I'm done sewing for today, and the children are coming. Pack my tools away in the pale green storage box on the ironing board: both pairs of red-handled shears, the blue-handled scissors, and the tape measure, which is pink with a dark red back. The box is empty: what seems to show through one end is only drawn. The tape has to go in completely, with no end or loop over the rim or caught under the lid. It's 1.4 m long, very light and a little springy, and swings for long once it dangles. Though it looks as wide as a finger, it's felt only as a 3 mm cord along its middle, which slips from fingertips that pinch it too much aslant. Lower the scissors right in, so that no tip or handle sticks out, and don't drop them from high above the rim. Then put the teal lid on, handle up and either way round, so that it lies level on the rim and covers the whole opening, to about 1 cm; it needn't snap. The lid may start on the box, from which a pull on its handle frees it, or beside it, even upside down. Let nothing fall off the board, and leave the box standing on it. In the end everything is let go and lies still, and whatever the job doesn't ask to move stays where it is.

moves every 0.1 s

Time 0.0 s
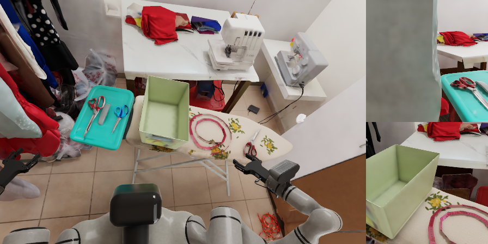C558 R593680315463558573589500545062e603671230 L383710317526525593596500473062e412698230

R495507507495501498460
R490515514489502496460
R484521522484502494470
R481525527481503492488
R480525530481502491500
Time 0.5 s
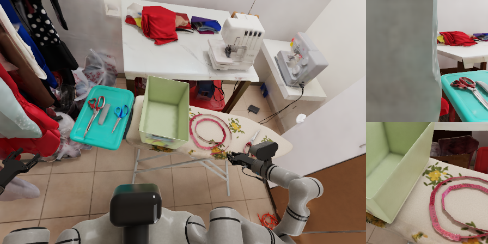C558 R587691323470576558592506539019e609665239 L383710317526525593596500473062e412698230

R481524530481502491500
R481523531482502491500
R480522532482502491500
R479521532481502492500
R478520532481502492500
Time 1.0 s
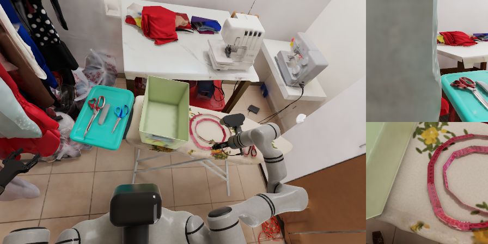C558 R577708339487597522595507529019e608650276 L383710317526525593596500473062e412698230

R481514526487502494500
R482510518491500497500
R491506508495500499500
R495501503
hold
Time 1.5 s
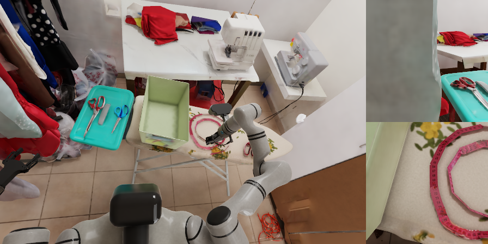C558 R572711345491599511596506527019e598648292 L383710317526525593596500473062e412698230

hold
R494510508500496500500
R489520515500491500500
R481531524500487500500
R477537530500485500500
R477536525500487501500
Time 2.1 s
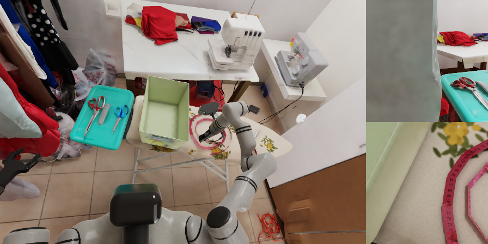C558 R565725355490599508589505546018e590653299 L383710317526525593596500473062e412698230

R481533519501490501500
R489525510500495500500
R494519504
R497515503
R499514501
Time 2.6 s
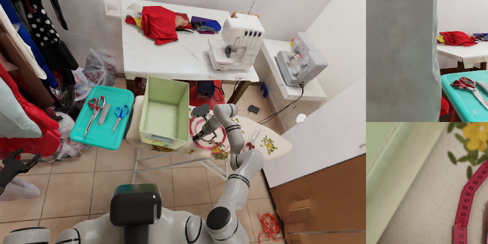C558 R561736359489599508585506552018e583657302 L383710317526525593596500473062e412698230

R499511500
R500509499
R500505499
R501503499
R501502499
R501502499
R501502499
R501502499
R501502499
R501502499
R501502499
R501502499
R501502499
R501502499
R501502499
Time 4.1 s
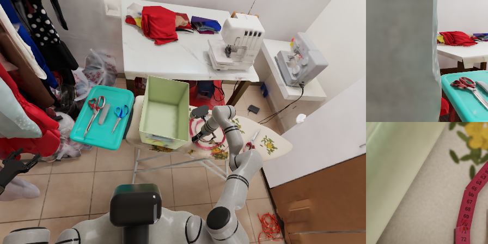C558 R561738360489599508585506552018e583659302 L383710317526525593596500473062e412698230

R501503499500499500482
R501505499500499500482
R501504499500500500493
hold
hold
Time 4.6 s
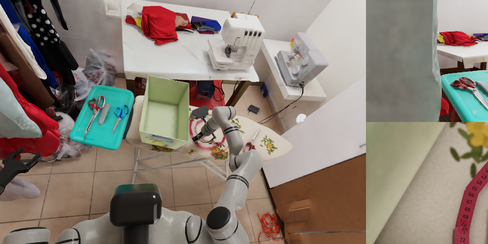C558 R561739359489599508585506552001e583659302 L383710317526525593596500473062e412698230

hold
R500490500
R500479500
R500463502
R499455503
R499451504
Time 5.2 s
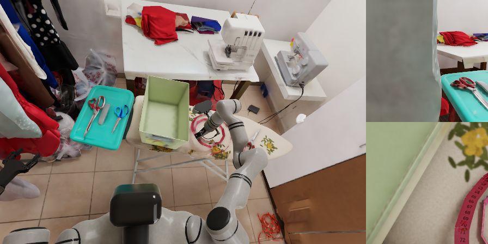C558 R561725358489599507585506552001e584653303 L383710317526525593596500473062e412698230

R500452503
R499462503
R500472502
R500485501
R499493502
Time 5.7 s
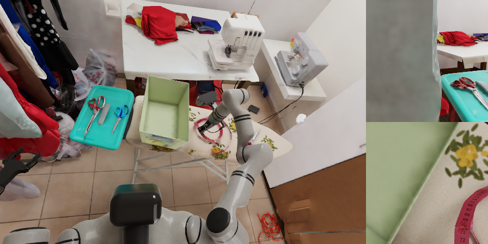C558 R562712359489599508585506552001e584645304 L383710317526525593596500473062e412698230

R499498500
R499498501
R499498501
hold
hold
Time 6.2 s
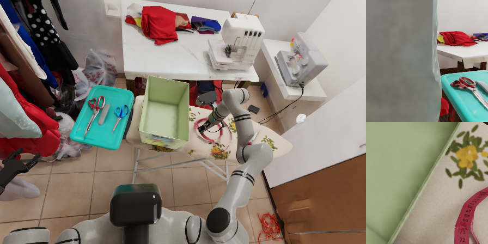C558 R561712359489599508585506552001e584645304 L383710317526525593596500473062e412698230

hold
hold
hold
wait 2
R498483501501503505500
R496467502501506511500
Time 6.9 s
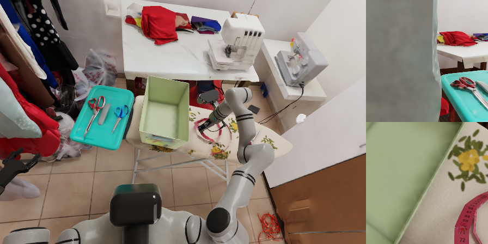C558 R560707359483598509586510550001e585643304 L383710317526525593596500473062e412698230

R498450505502510516500
R496439505502512520500
R495434506503512521500
R495435505504512521500
R495436505505513520500
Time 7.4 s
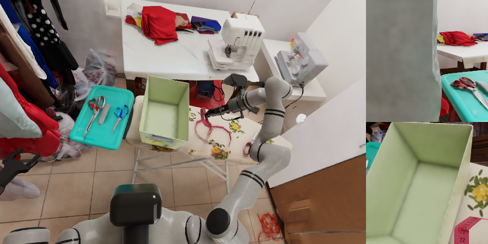C558 R557675362451585521585541533001e589631300 L383710317526525593596500473062e412698230

R497438505505513520500
R498440504504513520500
R498441504504513520500
R497439505504512521500
R497439507503512521500
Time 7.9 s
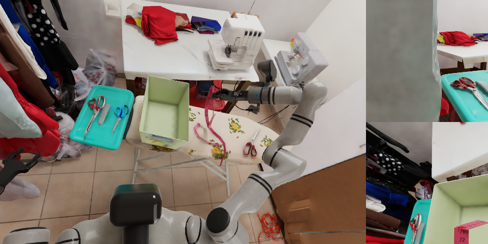C558 R554645364432562539572567520001e595625294 L383710317526525593596500473062e412698230

R495437508502512520500
R494436509502511520500
R491435510503509520500
R490435511503508519500
R488436512502508518500
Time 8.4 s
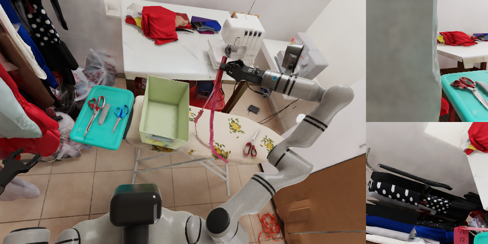C558 R550611369423533554545588511001e595621292 L383710317526525593596500473062e412698230

R487435512502508518500
R486437512502507516500
R485438513502507515500
R485441513502507514500
R486444513502507513500
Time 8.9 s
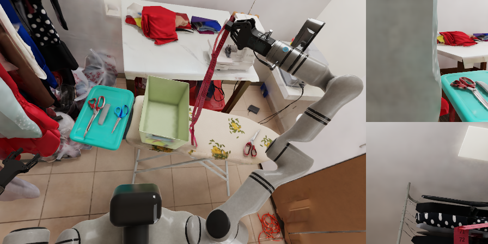C558 R542576376425506566516598509001e589613294 L383710317526525593596500473062e412698230

R486448513502507513500
R486451512502507513500
R485458513502506511500
R485462513502506510500
R485463512502506511500
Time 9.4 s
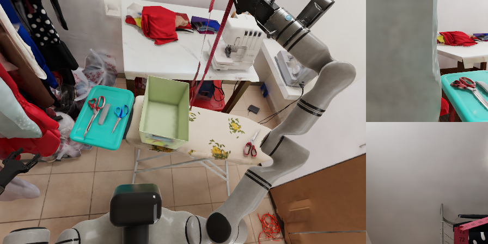C558 R536554382434490574497599511001e583608296 L383710317526525593596500473062e412698230

R485464512503505510500
R489464508506504510500
R492462503508504510500
R493462502509505510500
R493462502509505510500
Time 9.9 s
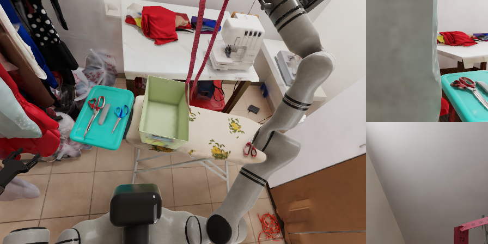C558 R532533385445469577479595523001e577608299 L383710317526525593596500473062e412698230

R493463502510504509500
R494462501510504509500
R493462501509504510500
R493462501509504510500
R488496501502500501500
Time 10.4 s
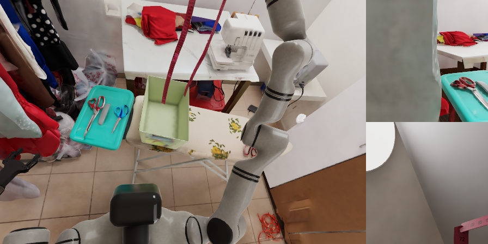C558 R528513385458447573466584541001e568606301 L383710317526525593596500473062e412698230

R483529501494496493500
R486551505488495488500
R488557505486494487500e519506497
R489557503487494486500
R489557503487495486500
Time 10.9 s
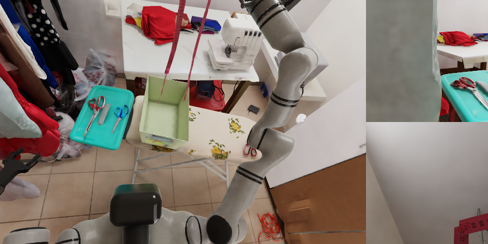C558 R520535385442470576480596522001e574608301 L383710317526525593596500473062e412698230

R491543502489496490500
R494531501493497493500
R498515501497498496500
R500506502
hold
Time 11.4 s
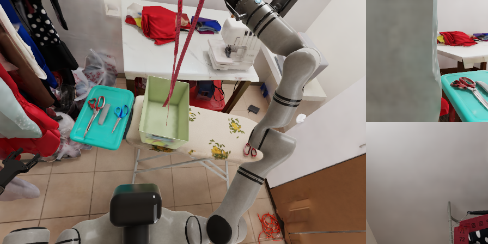C558 R518549386436486575491599510001e575608300 L383710317526525593596500473062e412698230

hold
hold
hold
hold
hold
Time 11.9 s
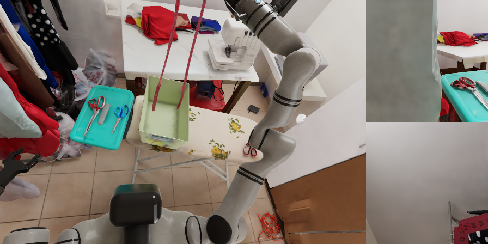C558 R517549386436486575491599511001e575608300 L383710317526525593596500473062e412698230

hold
hold
hold
hold
hold
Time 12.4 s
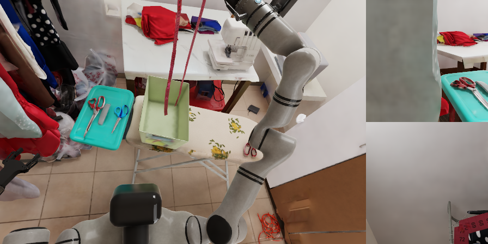C558 R517549386436486575491599511001e575608300 L383710317526525593596500473062e412698230

hold
hold
hold
hold
hold
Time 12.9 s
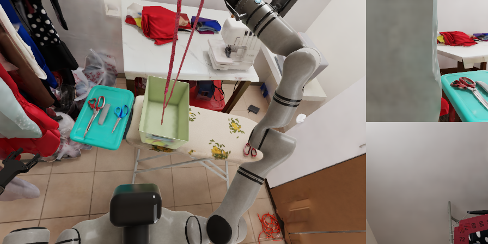C558 R517549386436486575491599511001e575608300 L383710317526525593596500473062e412698230

hold
hold
hold
hold
hold
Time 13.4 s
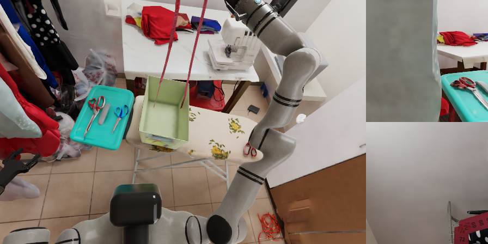C558 R517549386436486575491599511001e575608300 L383710317526525593596500473062e412698230

hold
hold
hold
hold
hold
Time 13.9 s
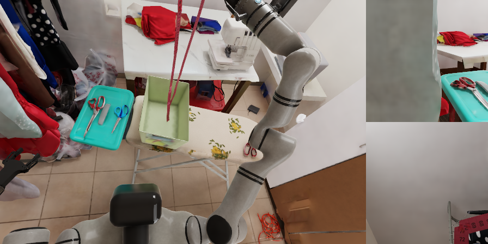C558 R517549386436486575491599511001e575608300 L383710317526525593596500473062e412698230

hold
hold
hold
hold
hold
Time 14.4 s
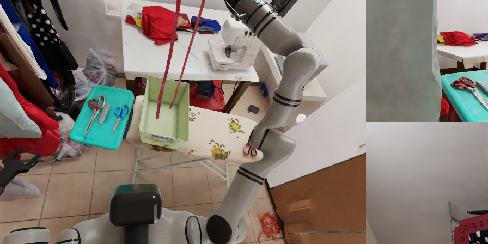C558 R517549386436486575491599511001e575608300 L383710317526525593596500473062e412698230

R500512504499500497500
R500525509498500493500
R500543514496499488500
R499552515495498485500
R499555508495497484500
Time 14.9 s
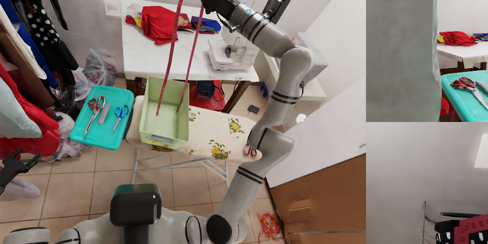C558 R517566391433502575510599507001e575610301 L383710317526525593596500473062e412698230

R499555500495497484500
R500555493494497483500
R500556489494496483500
R500553487494496483500
R502554487494497483500
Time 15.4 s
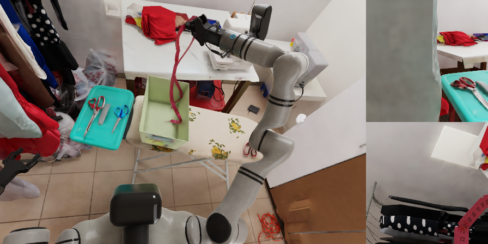C558 R517594386434530568540592498001e578613301 L383710317526525593596500473062e412698230

R501552486495497483500
R502554486494496483500
R501555486494496482500
R501554486494496483500
R501554488494496483500
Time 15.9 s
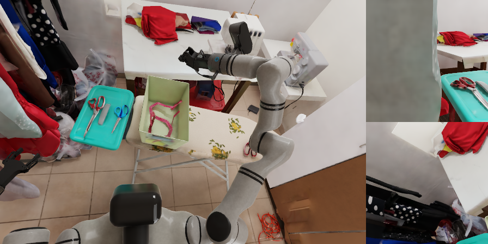C558 R517621379443556560566575494000e580617302 L383710317526525593596500473062e412698230

R502555491494497482500
R500555495495496482500
R500554499495496483500
R499554502494496483500
R499553504495496483500e476511513
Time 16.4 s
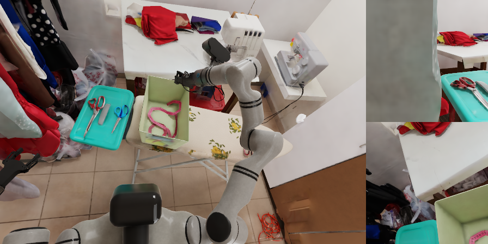C558 R518649378461577551587549493000e574621306 L383710317526525593596500473062e412698230

R498553505495496483500e475514513
R498554505494496483500
R496554504495497486500
R495554503496497488500
R495556502497497489500
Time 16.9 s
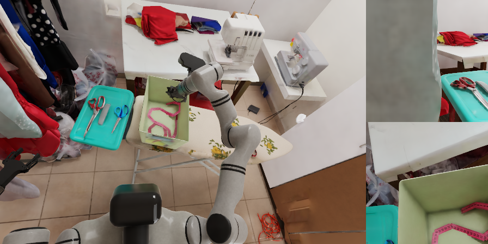C558 R518674381479588543597525494000e564627311 L383710317526525593596500473062e412698230

R495558501497498491500
R494559499497498493500
R494558498497498493500
R493558497497498494500
R492558497498499494500
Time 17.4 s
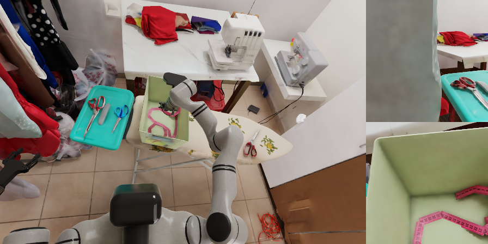C558 R515706382492592539599510497000e557641313 L383710317526525593596500473062e412698230

R496554498498499495500
R496548497498499497500
R499534498
R498523497e498517497
R500510500e499511498
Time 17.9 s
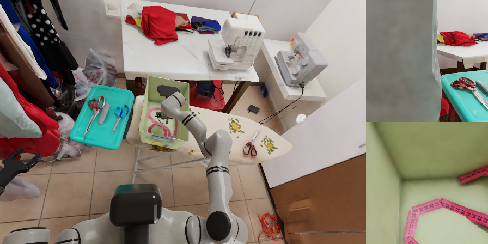C558 R513723382495593537600506498000e553651312 L383710317526525593596500473062e412698230

R501506498
R501502499
R501502498
R500502498
R500502499
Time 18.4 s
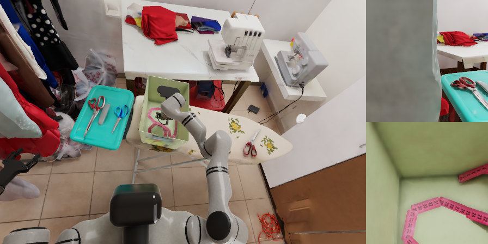C558 R514724381496593537600506497000e553652312 L383710317526525593596500473062e412698230

hold
hold
hold
hold
hold
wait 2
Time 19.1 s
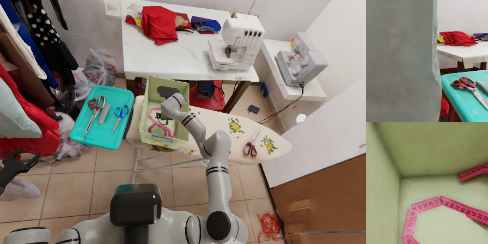C558 R514724381496593537600506497000e553652312 L383710317526525593596500473062e412698230

hold
hold
hold
hold
hold
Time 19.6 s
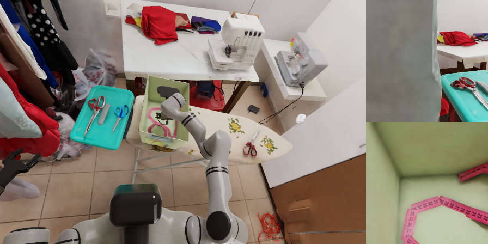C558 R514724381496593537600506497000e553652312 L383710317526525593596500473062e412698230

hold
hold
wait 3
R500500500500500500540
R500500500500500500540
R500500500500500500534
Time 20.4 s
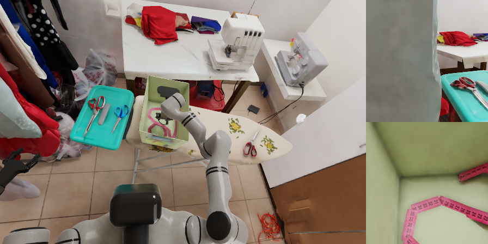C558 R514724381496593537600506497035e553652312 L383710317526525593596500473062e412698230

R500500500500500500515
hold
hold
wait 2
R500486496
R501472493
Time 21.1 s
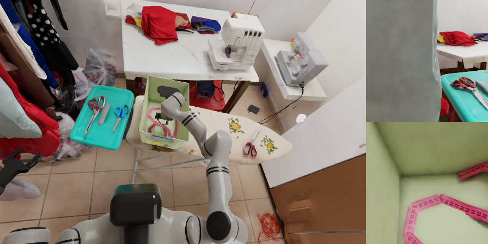C558 R514723380496593536600506498044e554651312 L383710317526525593596500473062e412698230

R502455491
R504446488
R503442488
R504443488
R511445487501501500500
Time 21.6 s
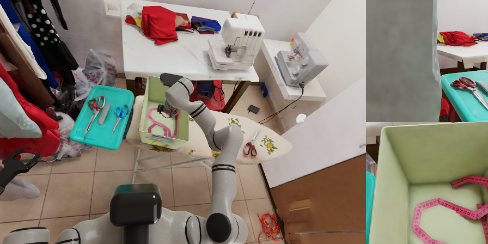C558 R515695373495593536600506498044e558638313 L383710317526525593596500473062e412698230

R519447487502503500500
R537463489503506499500
R549477489503508498500
R561492491502510498500
R561497493503510498500
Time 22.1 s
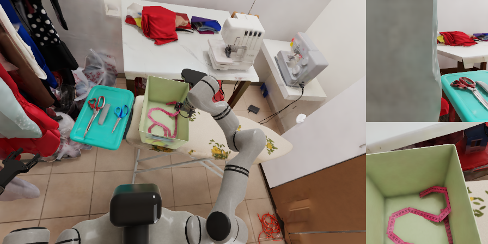C558 R532681368500591541599505489044e570631310 L383710317526525593596500473062e412698230

R562501492503511498500
R561501492503510498500
R562501492502510498500
R561501491503510498500
R560501491503510498500
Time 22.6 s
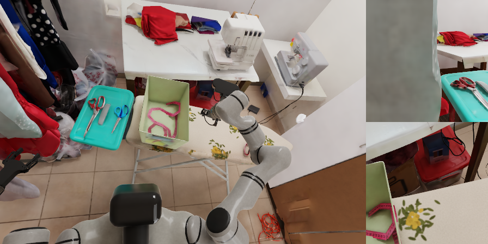C558 R565681363511588546595504471044e592634298 L383710317526525593596500473062e412698230

R561502491502511498500
R559507491503510498500
R558513489503509498500
R555523487502509498500
R552529487502509498500
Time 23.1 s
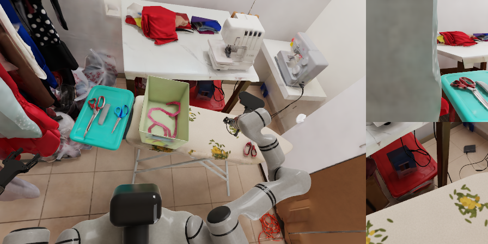C558 R591686359520585548590504457044e605638284 L383710317526525593596500473062e412698230

R547535486501508498500
R545538485501507498500
R542539485502507499500
R543539485502507499500
R542540485501507499500
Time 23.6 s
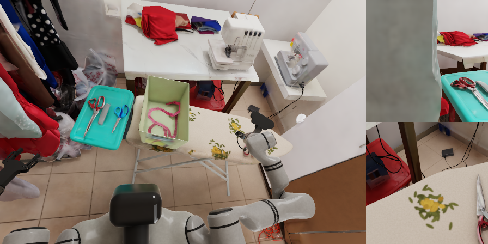C558 R616706353529582549583503445044e612650266 L383710317526525593596500473062e412698230

R542539486501507499500
R541540485501507499500
R541540485502507499500
R531531488501505500500
R522522491501504500500
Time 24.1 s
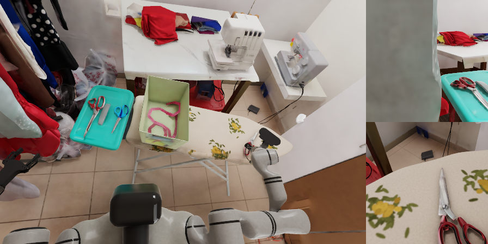C558 R636723347536580548577503436044e612660255 L383710317526525593596500473062e412698230

R510510497e497511495
R503505496e498507498
hold
hold
hold
R506504509
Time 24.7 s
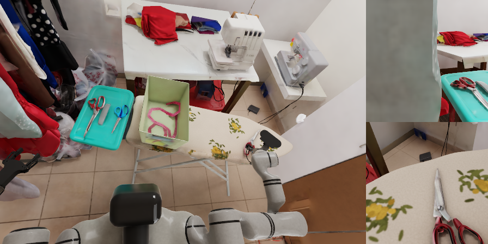C558 R637725346536580548576504435044e611662254 L383710317526525593596500473062e412698230

R512507520500501500500
R515508535501502500500
R518510543
R518510546501501500500
R516511545502502501500
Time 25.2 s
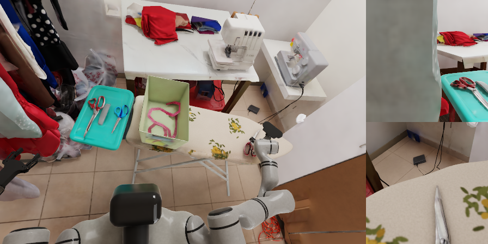C558 R650732362539580545573502432044e606664272 L383710317526525593596500473062e412698230

R507513534
R502517521
R500518511
R498516507
R497511506
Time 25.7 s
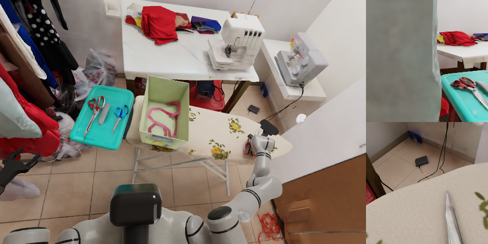C558 R652740370539580546573504432044e600665283 L383710317526525593596500473062e412698230

R498508503
R498502503
R498501502
R498501501
R498501501
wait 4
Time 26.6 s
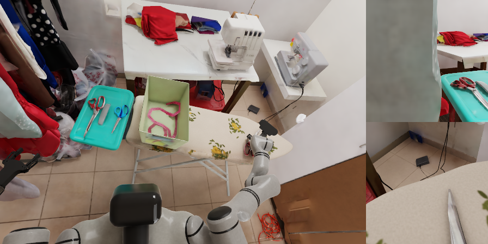C558 R652741371539580547574504432044e599666284 L383710317526525593596500473062e412698230

R499501500500501500460
R499501500500501500460
R500500499499500500470
R500500499499500500472
R500500499500500500472
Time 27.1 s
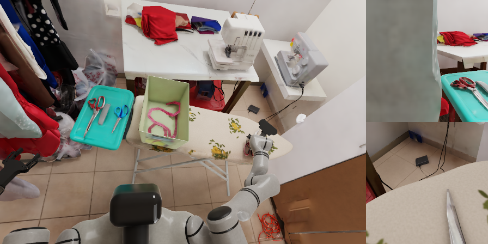C558 R652741371539580546573504432029e598665284 L383710317526525593596500473062e412698230

R501500499500500500472
hold
hold
hold
hold
R501486499
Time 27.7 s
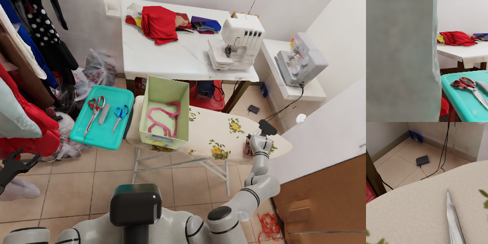C558 R651741370538580546573504432029e599665284 L383710317526525593596500473062e412698230

R501472500
R503453505
R503442508502499498490
R503437511503497498490
R502438512503497498490
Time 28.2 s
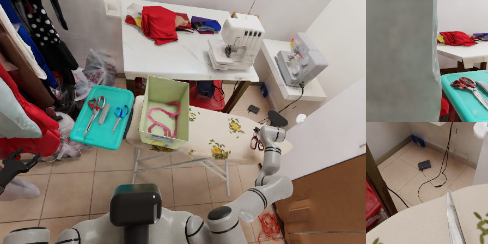C558 R652718371538580546575503433029e604655283 L383710317526525593596500473062e412698230

R501437513503497497490
R498437515504497498490
R498438513503497498490
R496438513503497498490
R482443513503497498490
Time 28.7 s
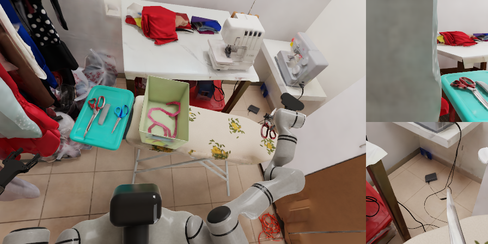C558 R651693376538578550577503437029e604642286 L383710317526525593596500473062e412698230

R470448513503496499490
R457465510501495499490
R450478507501496499490
R445489505500496499490
R445494504500497500490
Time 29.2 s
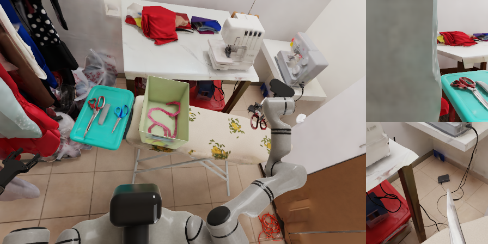C558 R628678379535577553581503441029e602637288 L383710317526525593596500473062e412698230

R443496505500496500490e487507516
R443496505500496500490e483507519
R441496505500496500490
R442495505500496500490
R441495506500496500490
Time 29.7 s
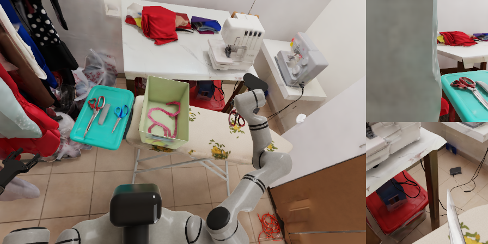C558 R600678380532579552583503445029e594639297 L383710317526525593596500473062e412698230

R441495505500496500490
R439494505501496501490
R440494505501496501490
R440495505500496500490
R440495505500496500490
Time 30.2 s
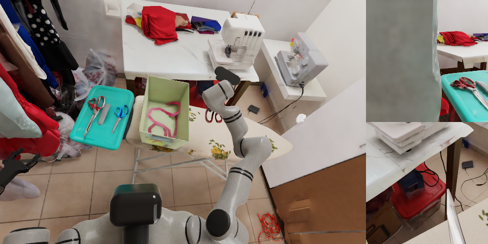C558 R568677381529580552586503449029e576637308 L383710317526525593596500473062e412698230

R439495505500496501490
R440495504500496501490
R440495504501496501490
R440495504501496501490
R440499504500496500490
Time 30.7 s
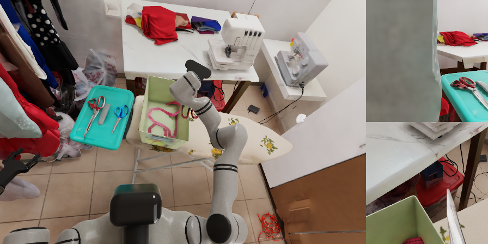C558 R539677383525582552588503453029e556635313 L383710317526525593596500473062e412698230

R439502504501496501490
R447519503501496501490
R458534503501496500490
R476548501
R488552501
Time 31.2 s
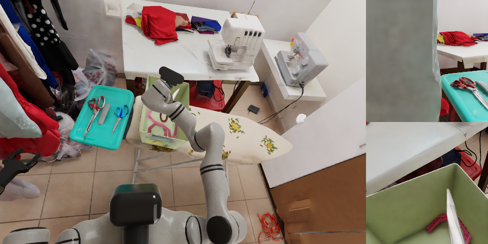C558 R519692384523582553590503457029e542641312 L383710317526525593596500473062e412698230

R498556501
R498556501
R498553501
R497549501
R497539501
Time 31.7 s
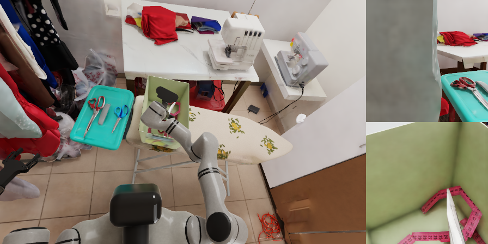C558 R519720384523582553590503457029e543657311 L383710317526525593596500473062e412698230

R498531500
R498519502
R498513501
R498505502
R498501502
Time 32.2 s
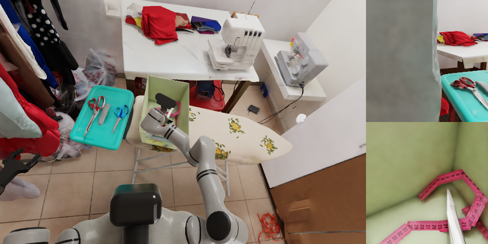C558 R519728383523582553590503457029e543661309 L383710317526525593596500473062e412698230

R498498503
R498498502
R497498502
R497498502
R498499502
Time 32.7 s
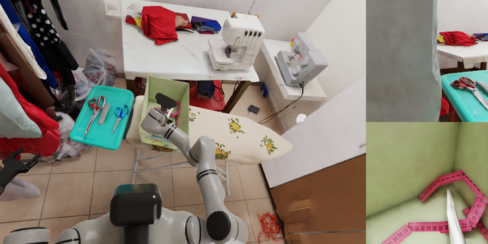C558 R519728384523582553590503457029e543661309 L383710317526525593596500473062e412698230

R499499501
hold
hold
hold
hold
R500500500500500500515 L513500502497500501468
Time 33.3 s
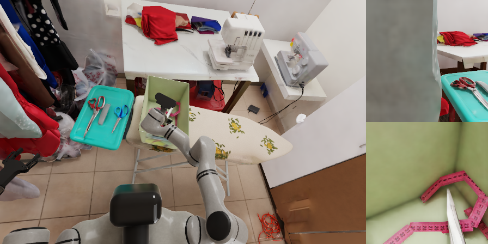C558 R519728384522582553590503457029e543661309 L383710317526525593596500473062e412698230

R500500500500500500515 L527500505493499501468
R500500500500500500512 L542502508490499501480
L550503510489499502500
R499487498 L552503514489500502500
R498474495 L551504517488500501500e518504504
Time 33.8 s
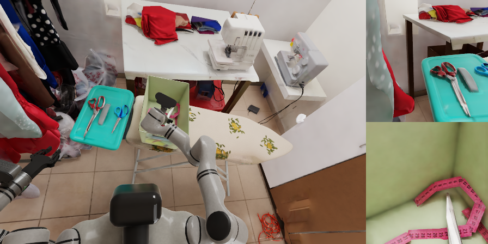C558 R519726383522582553590503457042e543661309 L404710322524542588597498475031e426703232

R497458495 L551503520489506498500e497500509
R496450493 L546502521490510496500
R496446494 L544502523485510498500
R495446493 L545501524482509500500
R497446492 L540500524481503506500e472480555
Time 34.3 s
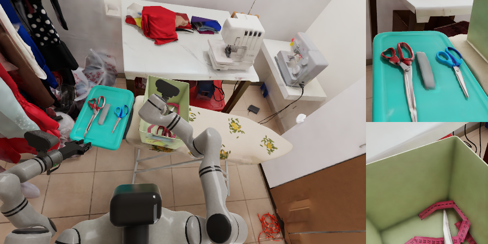C558 R517702379523582553590503457042e543649312 L431712333538562569592483465031e419700247

R499446492 L537500523480498510500e481473562
R514453490501496500500 L536498525489494514500
R527460489501492500500 L540498528495490515500
R546478490500491499500 L536498522501493509500
R553491490501490498500 L527497516505497504500e506495510
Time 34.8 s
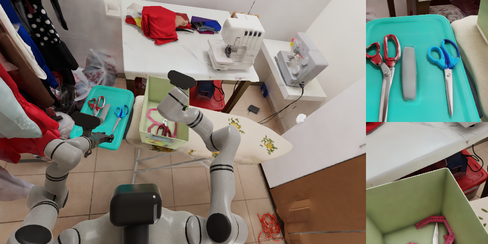C558 R528680373515581557595503470042e558640312 L453714345517579559598495479031e423691273

R558500490501491498500 L512500507503497501500e490495503
R557501491500490499500 L500498504
R556501491500490499500e568500472 L497499502
R555500491501490499500e565499464
R556499490501490499500 Le487494501
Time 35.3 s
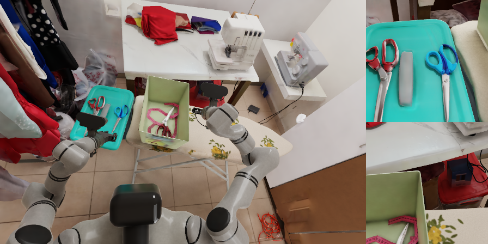C558 R555680368504579561600501492042e589643300 L454713347515578561598496481031e421690273

R557501490501491499500 Le484492502
R544502492501493499500 L497499501
R531503493500496500500
R513501496
R505501499
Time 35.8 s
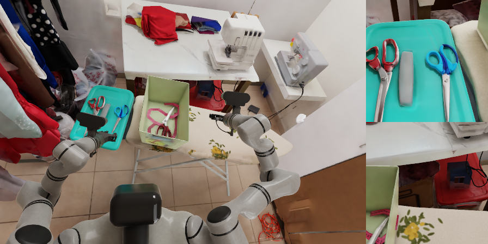C558 R571680365499579561600500501042e603646286 L454713347515578561598496481031e418688274

hold
hold
hold
hold
hold
L501503512500501500500
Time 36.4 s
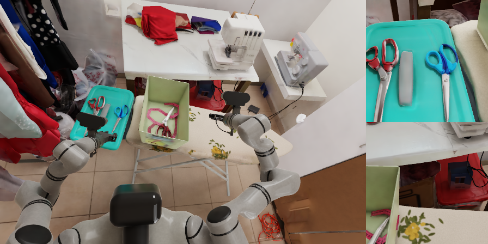C558 R571680365499579561600501502042e603646286 L454714348515578561598496481031e417687274

L501507524499502500500
L501509537499503500500
L502510546499503500500
L503511548500503500500
L504511546500503500500
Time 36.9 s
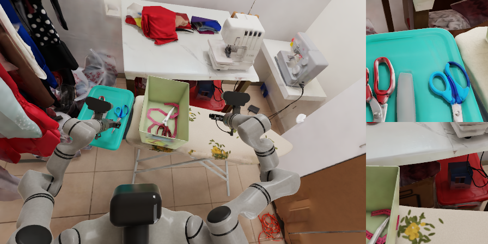C558 R571680365499579561600501502042e603646286 L455721368518580558597496476031e419683281

L503514532
L504516520500502500500
L503518509
L503516504
L502513501
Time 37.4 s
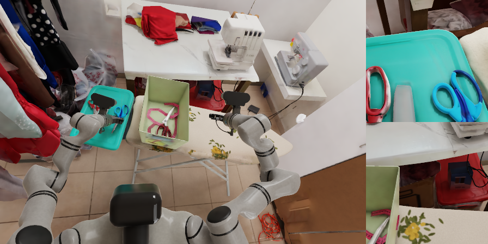C558 R571680365499579561600501502042e603646286 L456728376519580557596496473031e422681284

L500511500
L500505500
L500502499
hold
hold
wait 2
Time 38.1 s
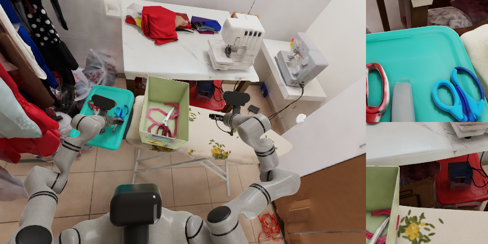C558 R571680365499579561600501502042e603646286 L456730376519580557596496473030e422682283

L499501499500500500470
L499501499500500500470
L500500500500500500483
L500500500500500500486
L500500500500500500486
L500500500500500500486
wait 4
L500486500
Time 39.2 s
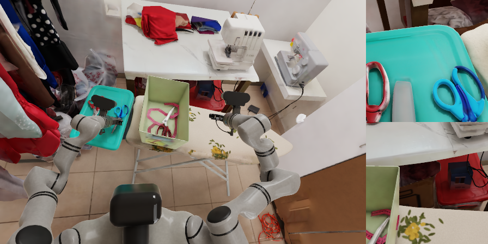C558 R571680365499579561600501502042e603646286 L456730376519580557596496474014e422681284

L500472500
L500454504
L499446504502499500490
L499440506
L499442504
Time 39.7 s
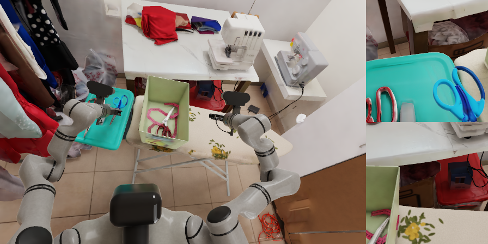C558 R571680365499579561600501502042e603646286 L456706376519580558597496474014e421670291

L501441505502499500490
L502441505
L514446507503499499490
L525450510504499499490
L541466511504499500490
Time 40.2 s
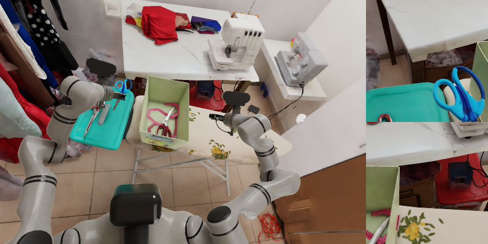C558 R571680365499579561600501502042e603646286 L462682379518578560597496476014e425653298

L549477512504499499490
L557490511504500499490
L557494512504499499490e543491502
L559498511503500499490
L559499511504500499490
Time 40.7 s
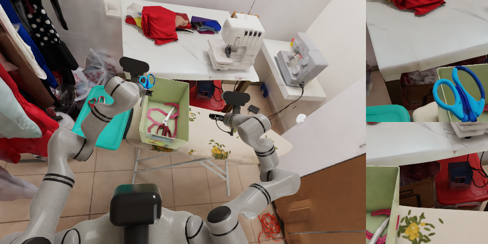C558 R571680365499579561600501502042e603646286 L491677386517573566598495480014e447646300

L553512510503500500490
L548525508502500500490
L530541504
L518549501
L505558500
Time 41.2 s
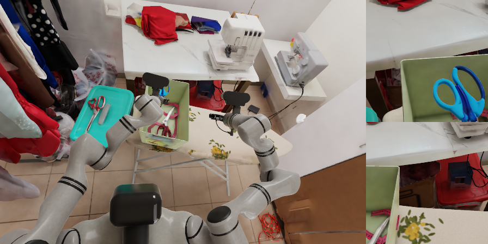C558 R571680365499579561600501502042e603646286 L507695389517572568598496480014e459651297

L502558499498500500490
L501554499e498518496
L501549500e499513496
L502538500
L501531500
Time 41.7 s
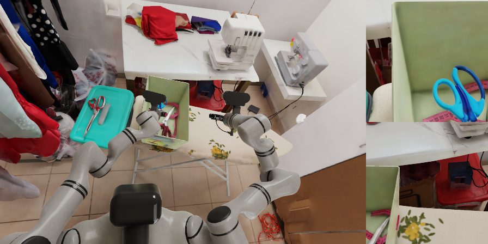C558 R571680365499579561600501502042e603646286 L507718389516573566598496481014e458660295

L502520500
L501514500
L501506501e502496501
Le501495502
L501496502
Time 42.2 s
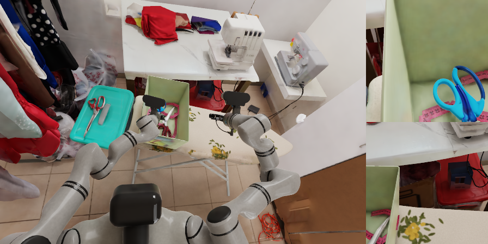C558 R571680365499579561600501502042e603646286 L507725389516573566598496480014e459662294

L502497502
L501498501
L501498501
hold
hold
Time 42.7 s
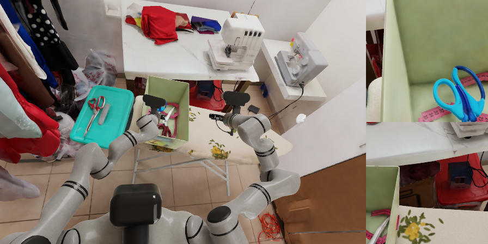C558 R571680365499579561600501502042e603646286 L507725389516573566598496480014e459662294

hold
hold
L500500500500500501523
L500500500500500501523
L501500500500500500518
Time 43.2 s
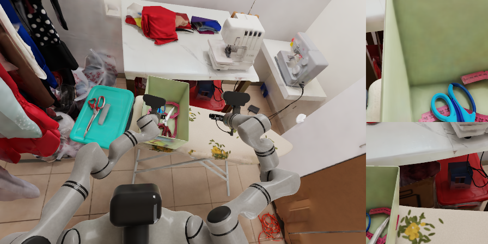C558 R571680365499579561600501502042e603646286 L507724389516573567598496480034e459661294

hold
hold
hold
hold
L500486500
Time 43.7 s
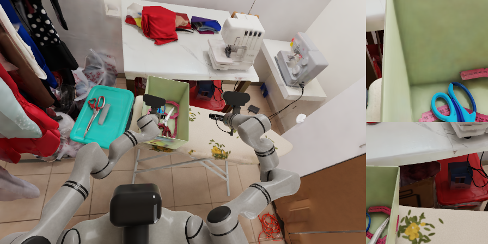C558 R571680365499579561600501502042e603646286 L507724389516573566598496481036e459660294

L500473500
L499456502
L498448501
L498443503
L498443502502500500500
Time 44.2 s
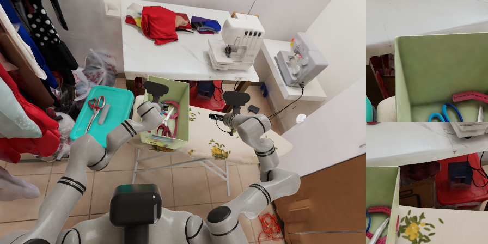C558 R571680365499579561600501502042e603646286 L508701388516573566598496480036e457651297

L491445499
L484448495501499500500
L467463490499497500500
L457476484499497500500
L445493481498495501500
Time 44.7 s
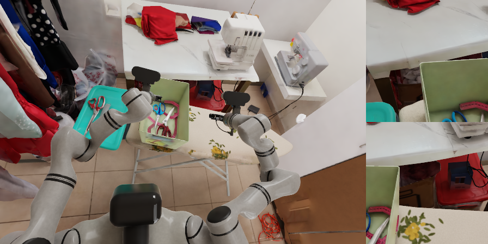C558 R571680365499579561600501502042e603646286 L495681382515573567598496482036e445646300

L444499480498495501500
L445502480498495500500
L445501480499495500500
L446506480498495501500
L446509480498495501500
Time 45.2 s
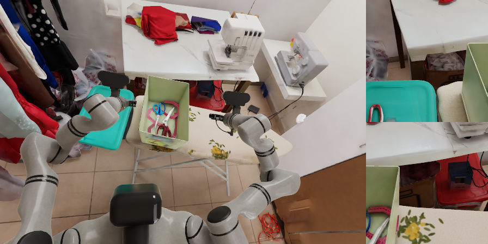C558 R571680365499579561600501502042e603646286 L469682371510574566599496489036e425654298

L449517480498496501500
L451524481499496500500
L456533481498496500500
L459538483498496501500
L462539484499497501500e478535468
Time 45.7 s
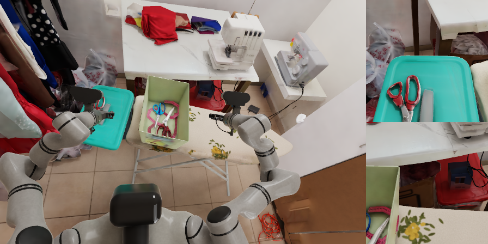C558 R571680365499579561600501502042e603646286 L446696362506576565600497494036e409667287

L462539484e480535464
L464541483499497499500
L463540484499496499500
L471531487499497500500
L479522490
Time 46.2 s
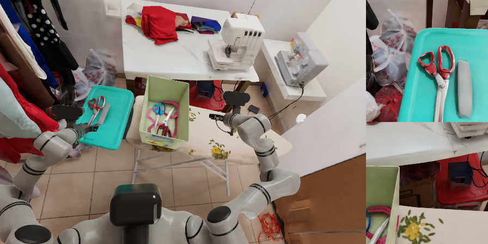C558 R571680365499579561600501502042e603646286 L430714355504576564600497498036e401680269

L491511496
L496504498
hold
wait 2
L498503512499501500500
L497506524499502500500
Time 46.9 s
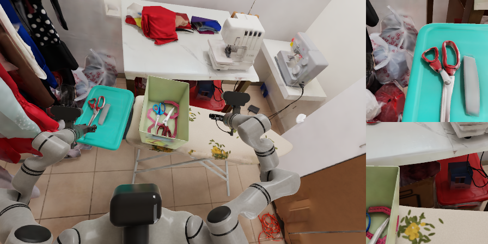C558 R571680365499579561600501502042e603646286 L428717356504577563600497498036e400681267

L496506537500504500500
L496508545499506500500
L496508547500505500500
L498507546500505499500
L500512532500503499500
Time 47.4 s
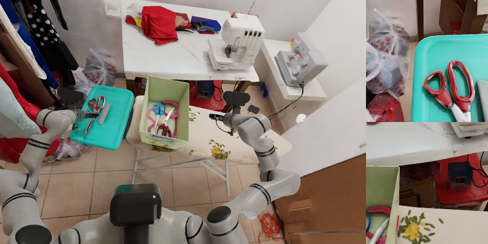C558 R571680365499579561600501502042e603646286 L425723379510578561599497488036e404674279

L501513520
L502517509
L502516504
L502512502
L501510501
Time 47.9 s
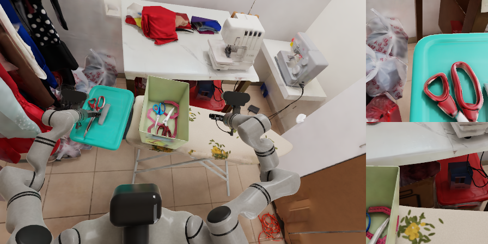C558 R571680365499579561600501502042e603646286 L426730383510578562599497488036e408675281

L500505500
L500502499
hold
hold
L500501500500501500464
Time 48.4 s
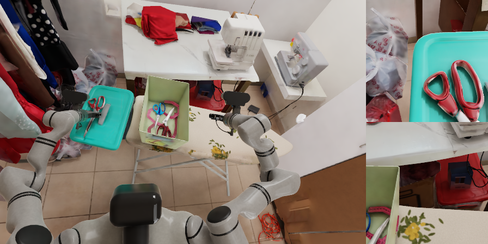C558 R571680365499579561600501502042e603646286 L426731383510578562599497487029e408675281

L500501500500501500464
L500500500500500500478
L500500500499500500478
L500500500499500500478
hold
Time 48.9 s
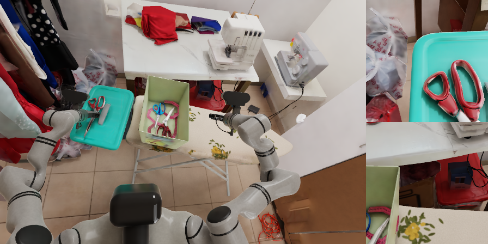C558 R571680365499579561600501502042e603646286 L426731383510578562599497487023e408675281

hold
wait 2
L500486499
L500472499
L500453503502501501490
L499443503503502501490
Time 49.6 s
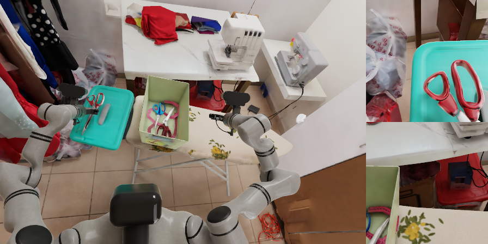C558 R571680365499579561600501502042e603646286 L426719382511579560599496487023e406669283

L499439503503503500490
L498440501502503500490
L501439501502503501490
L502439502503503501490
L515443503503504500490
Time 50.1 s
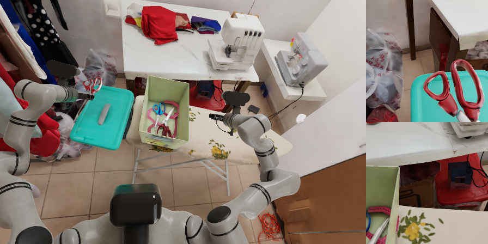C558 R571680365499579561600501502042e603646286 L427690381514578561598497481023e404654289

L525449503503504500490
L543463504503505500490e522485516
L550477505503505500490e527493516
L558491505502505500490
L558495506503504500490
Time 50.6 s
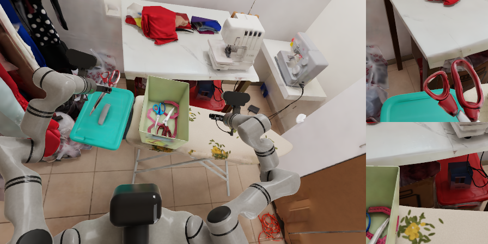C558 R571680365499579561600501502042e603646286 L450677383519576562597497474023e415647296

L560495506503505500490
L560495506503505500490
L560494506503504500490
L560495505503505500490
L560494505503505499490
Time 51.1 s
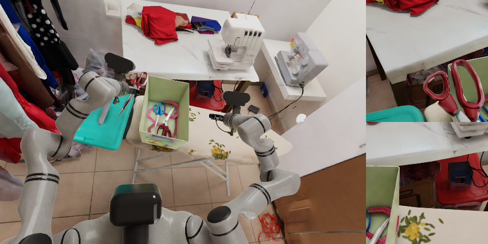C558 R571680365499579561600501502042e603646286 L479676385523574563595498468023e432645300

L560495505503504499490
L560497505503505500490
L561498504503505500490
L554512504503504500490
L550525503502504500490
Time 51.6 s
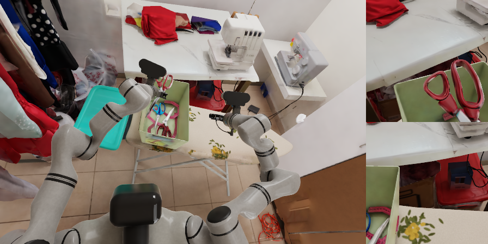C558 R571680365499579561600501502042e603646286 L507680387528572564592498462023e450642300

L531543501
L518549500
L505556500499501501490
L503556500
L503552501
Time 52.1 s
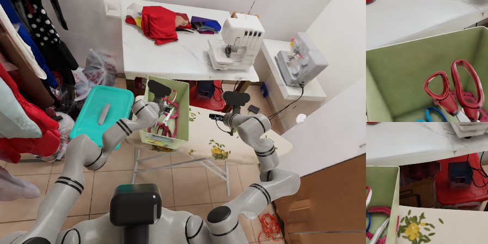C558 R571680365499579561600501502042e603646286 L513706387528573563592499460023e455654297

L502550500499500500490
L503539500
L504529500
L504518501
L502513500
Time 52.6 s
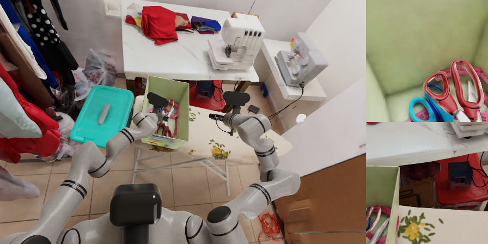C558 R571680365499579561600501502042e603646286 L513724387527574561592499461023e457661295

L502504501
L501500501
L502497502
L502497502
L502497502
L502497502
L501498502
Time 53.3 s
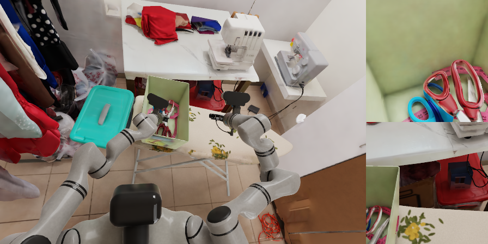C558 R571680365499579561600501502042e603646286 L513725387528574562592499460023e457662294

L501499501
hold
hold
L500499500500500500522
L500499500500500500522
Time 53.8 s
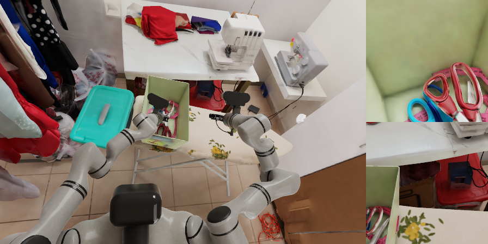C558 R571680365499579561600501502042e603646286 L514724387528573562592499460033e457662294

L500500500500500500518
hold
hold
hold
hold
L500486500
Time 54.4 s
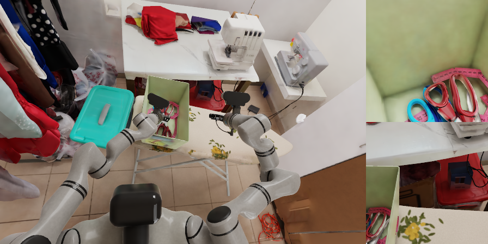C558 R571680365499579561600501502042e603646286 L514724387528574562592499460044e457661295

L500472500
L501454502
L499446501
L499440501502500499500
L499441501
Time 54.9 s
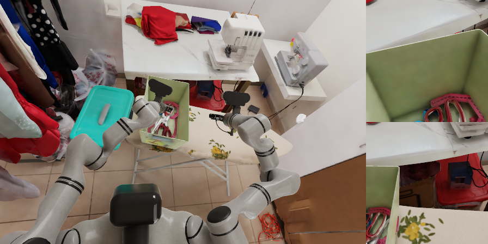C558 R571680365499579561600501502042e603646286 L514699387528573562592499460044e454652298

L487447496501498500500
L479448492502497500500
L461468486502495499500
L449485482502493499500
L440500480501492500500
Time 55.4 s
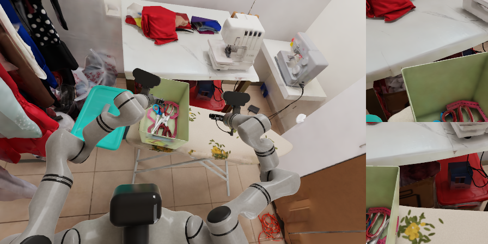C558 R571680365499579561600501502042e603646286 L501681381526570567594498466044e443650300

L443501480501493500500
L443505479501492500500
L444506479502492500500
L445515480501493500500
L447522481501493499500
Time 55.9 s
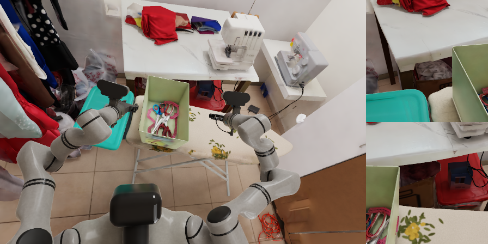C558 R571680365499579561600501502042e603646286 L471684369517567572598498478044e421663293

L452532481501493499500
L457539482501494499500
L462543483501494499500e480543459
L463544484501494499500e484541454
L466545484501495499500
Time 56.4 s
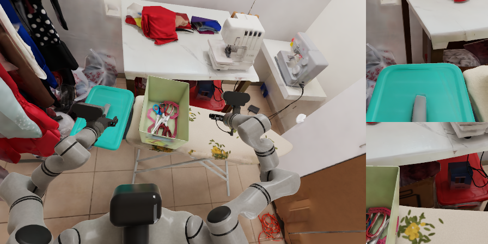C558 R571680365499579561600501502042e603646286 L451701361511564576599497488044e409681277

L464544484501495499500
L472534487500496499500
L480524490500497499500
L492511495
L497504497
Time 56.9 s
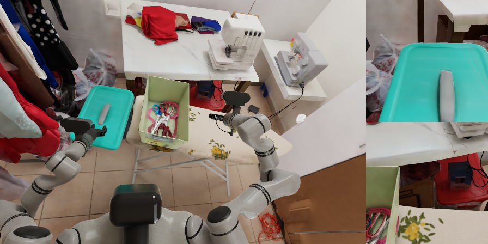C558 R571680365499579561600501502042e603646286 L439716356507564577600496494044e403689258

hold
hold
hold
L501502512
L499503524501501500500
L499503537
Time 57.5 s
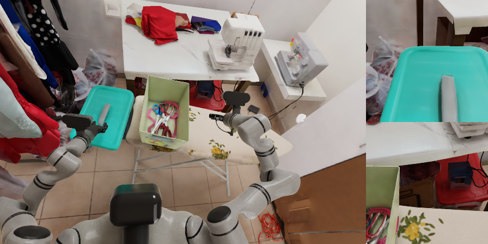C558 R571680365499579561600501502042e603646286 L438717361507563577600497493044e404689260

L499505544501502500500
L500505546502503500500
L499505545502502500500
L500510532
L502513519
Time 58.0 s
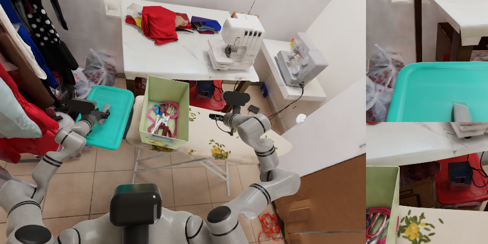C558 R571680365499579561600501502042e603646286 L437723383509562578600497491044e407684271

L503517509
L503515505
L503511502
L502508501
L500505501
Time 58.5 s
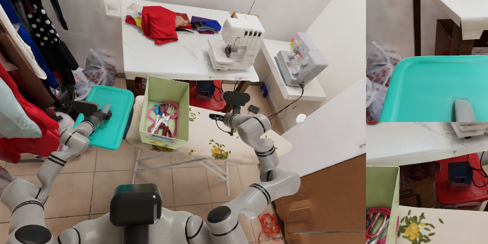C558 R571680365499579561600501502042e603646286 L437728385509562578600497491044e410685272

L500502500
hold
hold
L500501499500501500460
L500501499500501500460
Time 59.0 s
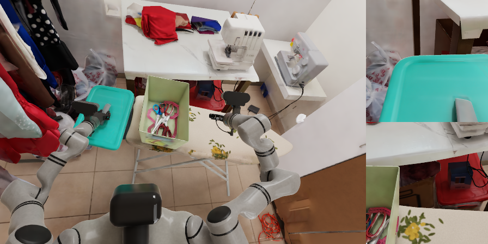C558 R571680365499579561600501502042e603646286 L438729385510562578599497490028e410685272

L500500500500500499470
L500500500500500500474
L500500500500500500474
L500500500500500500474
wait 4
L500486500
L500471500
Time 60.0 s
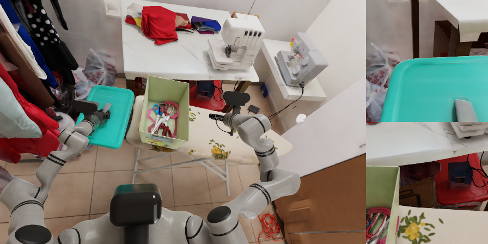C558 R571680365499579561600501502042e603646286 L438725385510562578599496490026e409684273

L501456500
L505445502
L509439503
L508441501e504477523
L509440502e507475524
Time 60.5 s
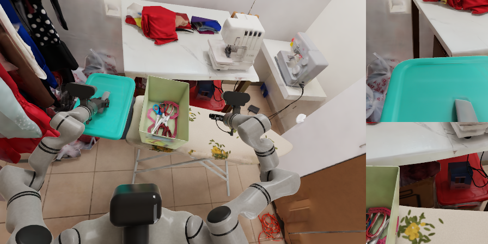C558 R571680365499579561600501502042e603646286 L441698385510562578599496491026e408673282

L512442501
L520444501501500501490
L527446502
L543462501501500502490
L552476500502499502490
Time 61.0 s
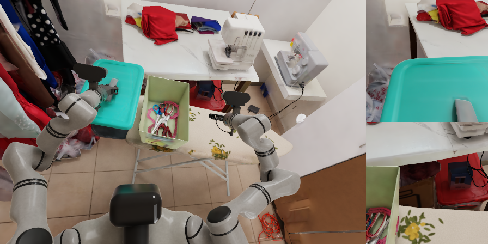C558 R571680365499579561600501502042e603646286 L452676385507562578600498492026e416658294

L560490498501500502490
L559495500501499502490e551491513
L560497499500499502490e553489509
L563498498500500502490
L562496498501500502490
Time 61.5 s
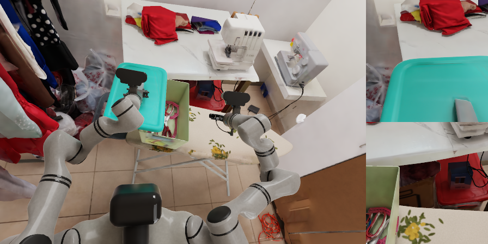C558 R571680365499579561600501502042e603646286 L481674384503563578600501496026e441651300

L561496499501500502490
L563496498501501502490
L562496498501500502490
L554502498e548475481
L545508497502502501490e540482479
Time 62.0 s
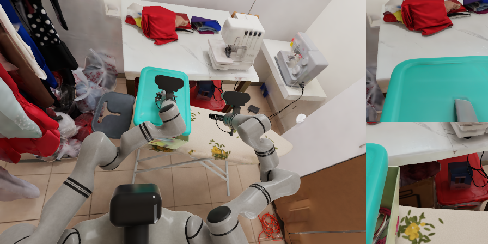C558 R571680365499579561600501502042e603646286 L512676383499563578600504498026e469639294

L524511498
L509511499501500501490
L500507500
hold
L501497501
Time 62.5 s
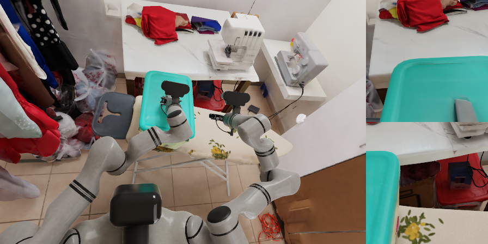C558 R571680365499579561600501502042e603646286 L516680382499563578600505498026e474639291

L500497501
L500497501
L500498501
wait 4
L500504500501501501490
L500507500502502502490
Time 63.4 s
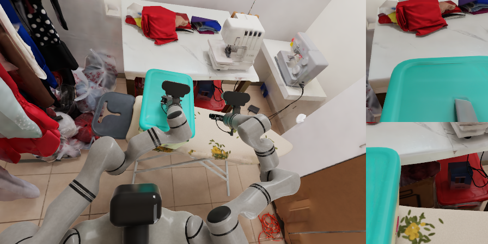C558 R571680365499579561600501502042e603646286 L516679383499561579600506497026e473640291

L498514498501502502490
L498516498
L497514499e494502503
L499510499e495498503
L500503500
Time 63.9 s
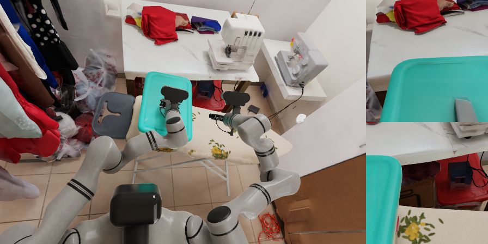C558 R571680365499579561600501502042e603646286 L515685383499560580600508495026e470643293

hold
L500502499
L501502499
L500502499
L500502499
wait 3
L500501499500500501516
L500501500500500501516
L500500500500501500514
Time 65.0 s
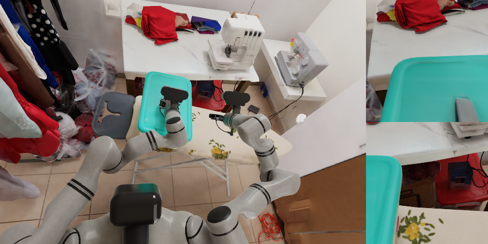C558 R571680365499579561600501502042e603646286 L516685382499560580600507495040e470643293

hold
L498500501
hold
hold
L501492490
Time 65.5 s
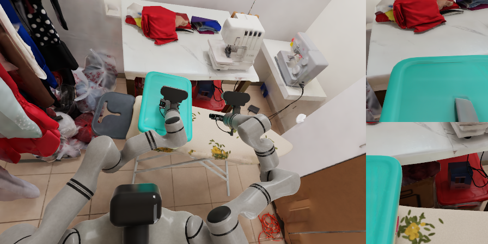C558 R571680365499579561600501502042e603646286 L516685382500560580600507495042e469643293

L501485480
L495481470
L489481462
L484486459
L481490459
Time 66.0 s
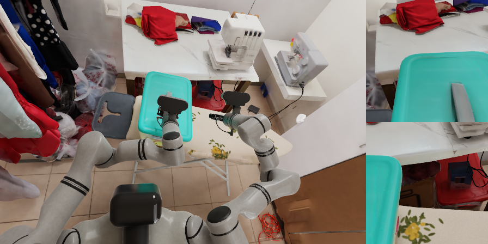C558 R571680365499579561600501502042e603646286 L512676363501560580600507494042e463643296

L484495469
L488496478
L494498489e496493502
L498500498e498493501
L500498501
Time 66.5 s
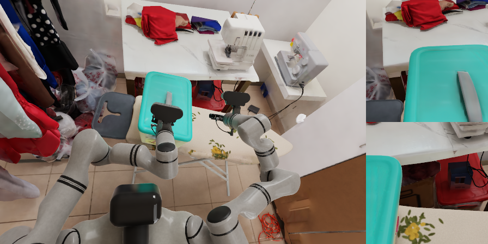C558 R571680365499579561600501502042e603646286 L509675355500560580600508494042e461642297

hold
hold
hold
hold
hold
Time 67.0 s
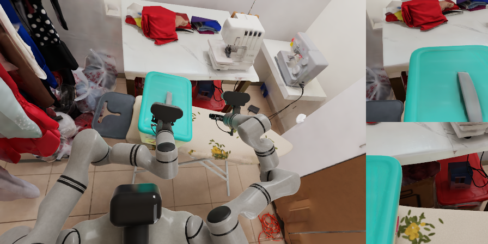C558 R571680365499579561600501502042e603646286 L508674355500560580600508495042e461642297

hold
hold
hold
hold
hold
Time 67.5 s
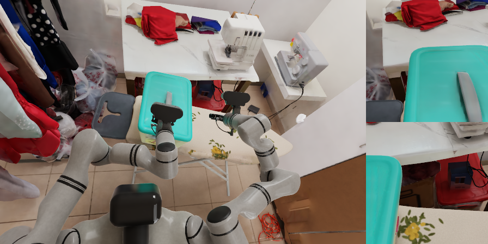C558 R571680365499579561600501502042e603646286 L509674355500560580600507494042e461642297

hold
hold
hold
hold
hold
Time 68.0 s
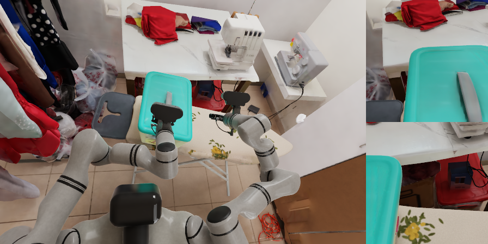C558 R571680365499579561600501502042e603646286 L509674355500560580600507494042e461642297

done
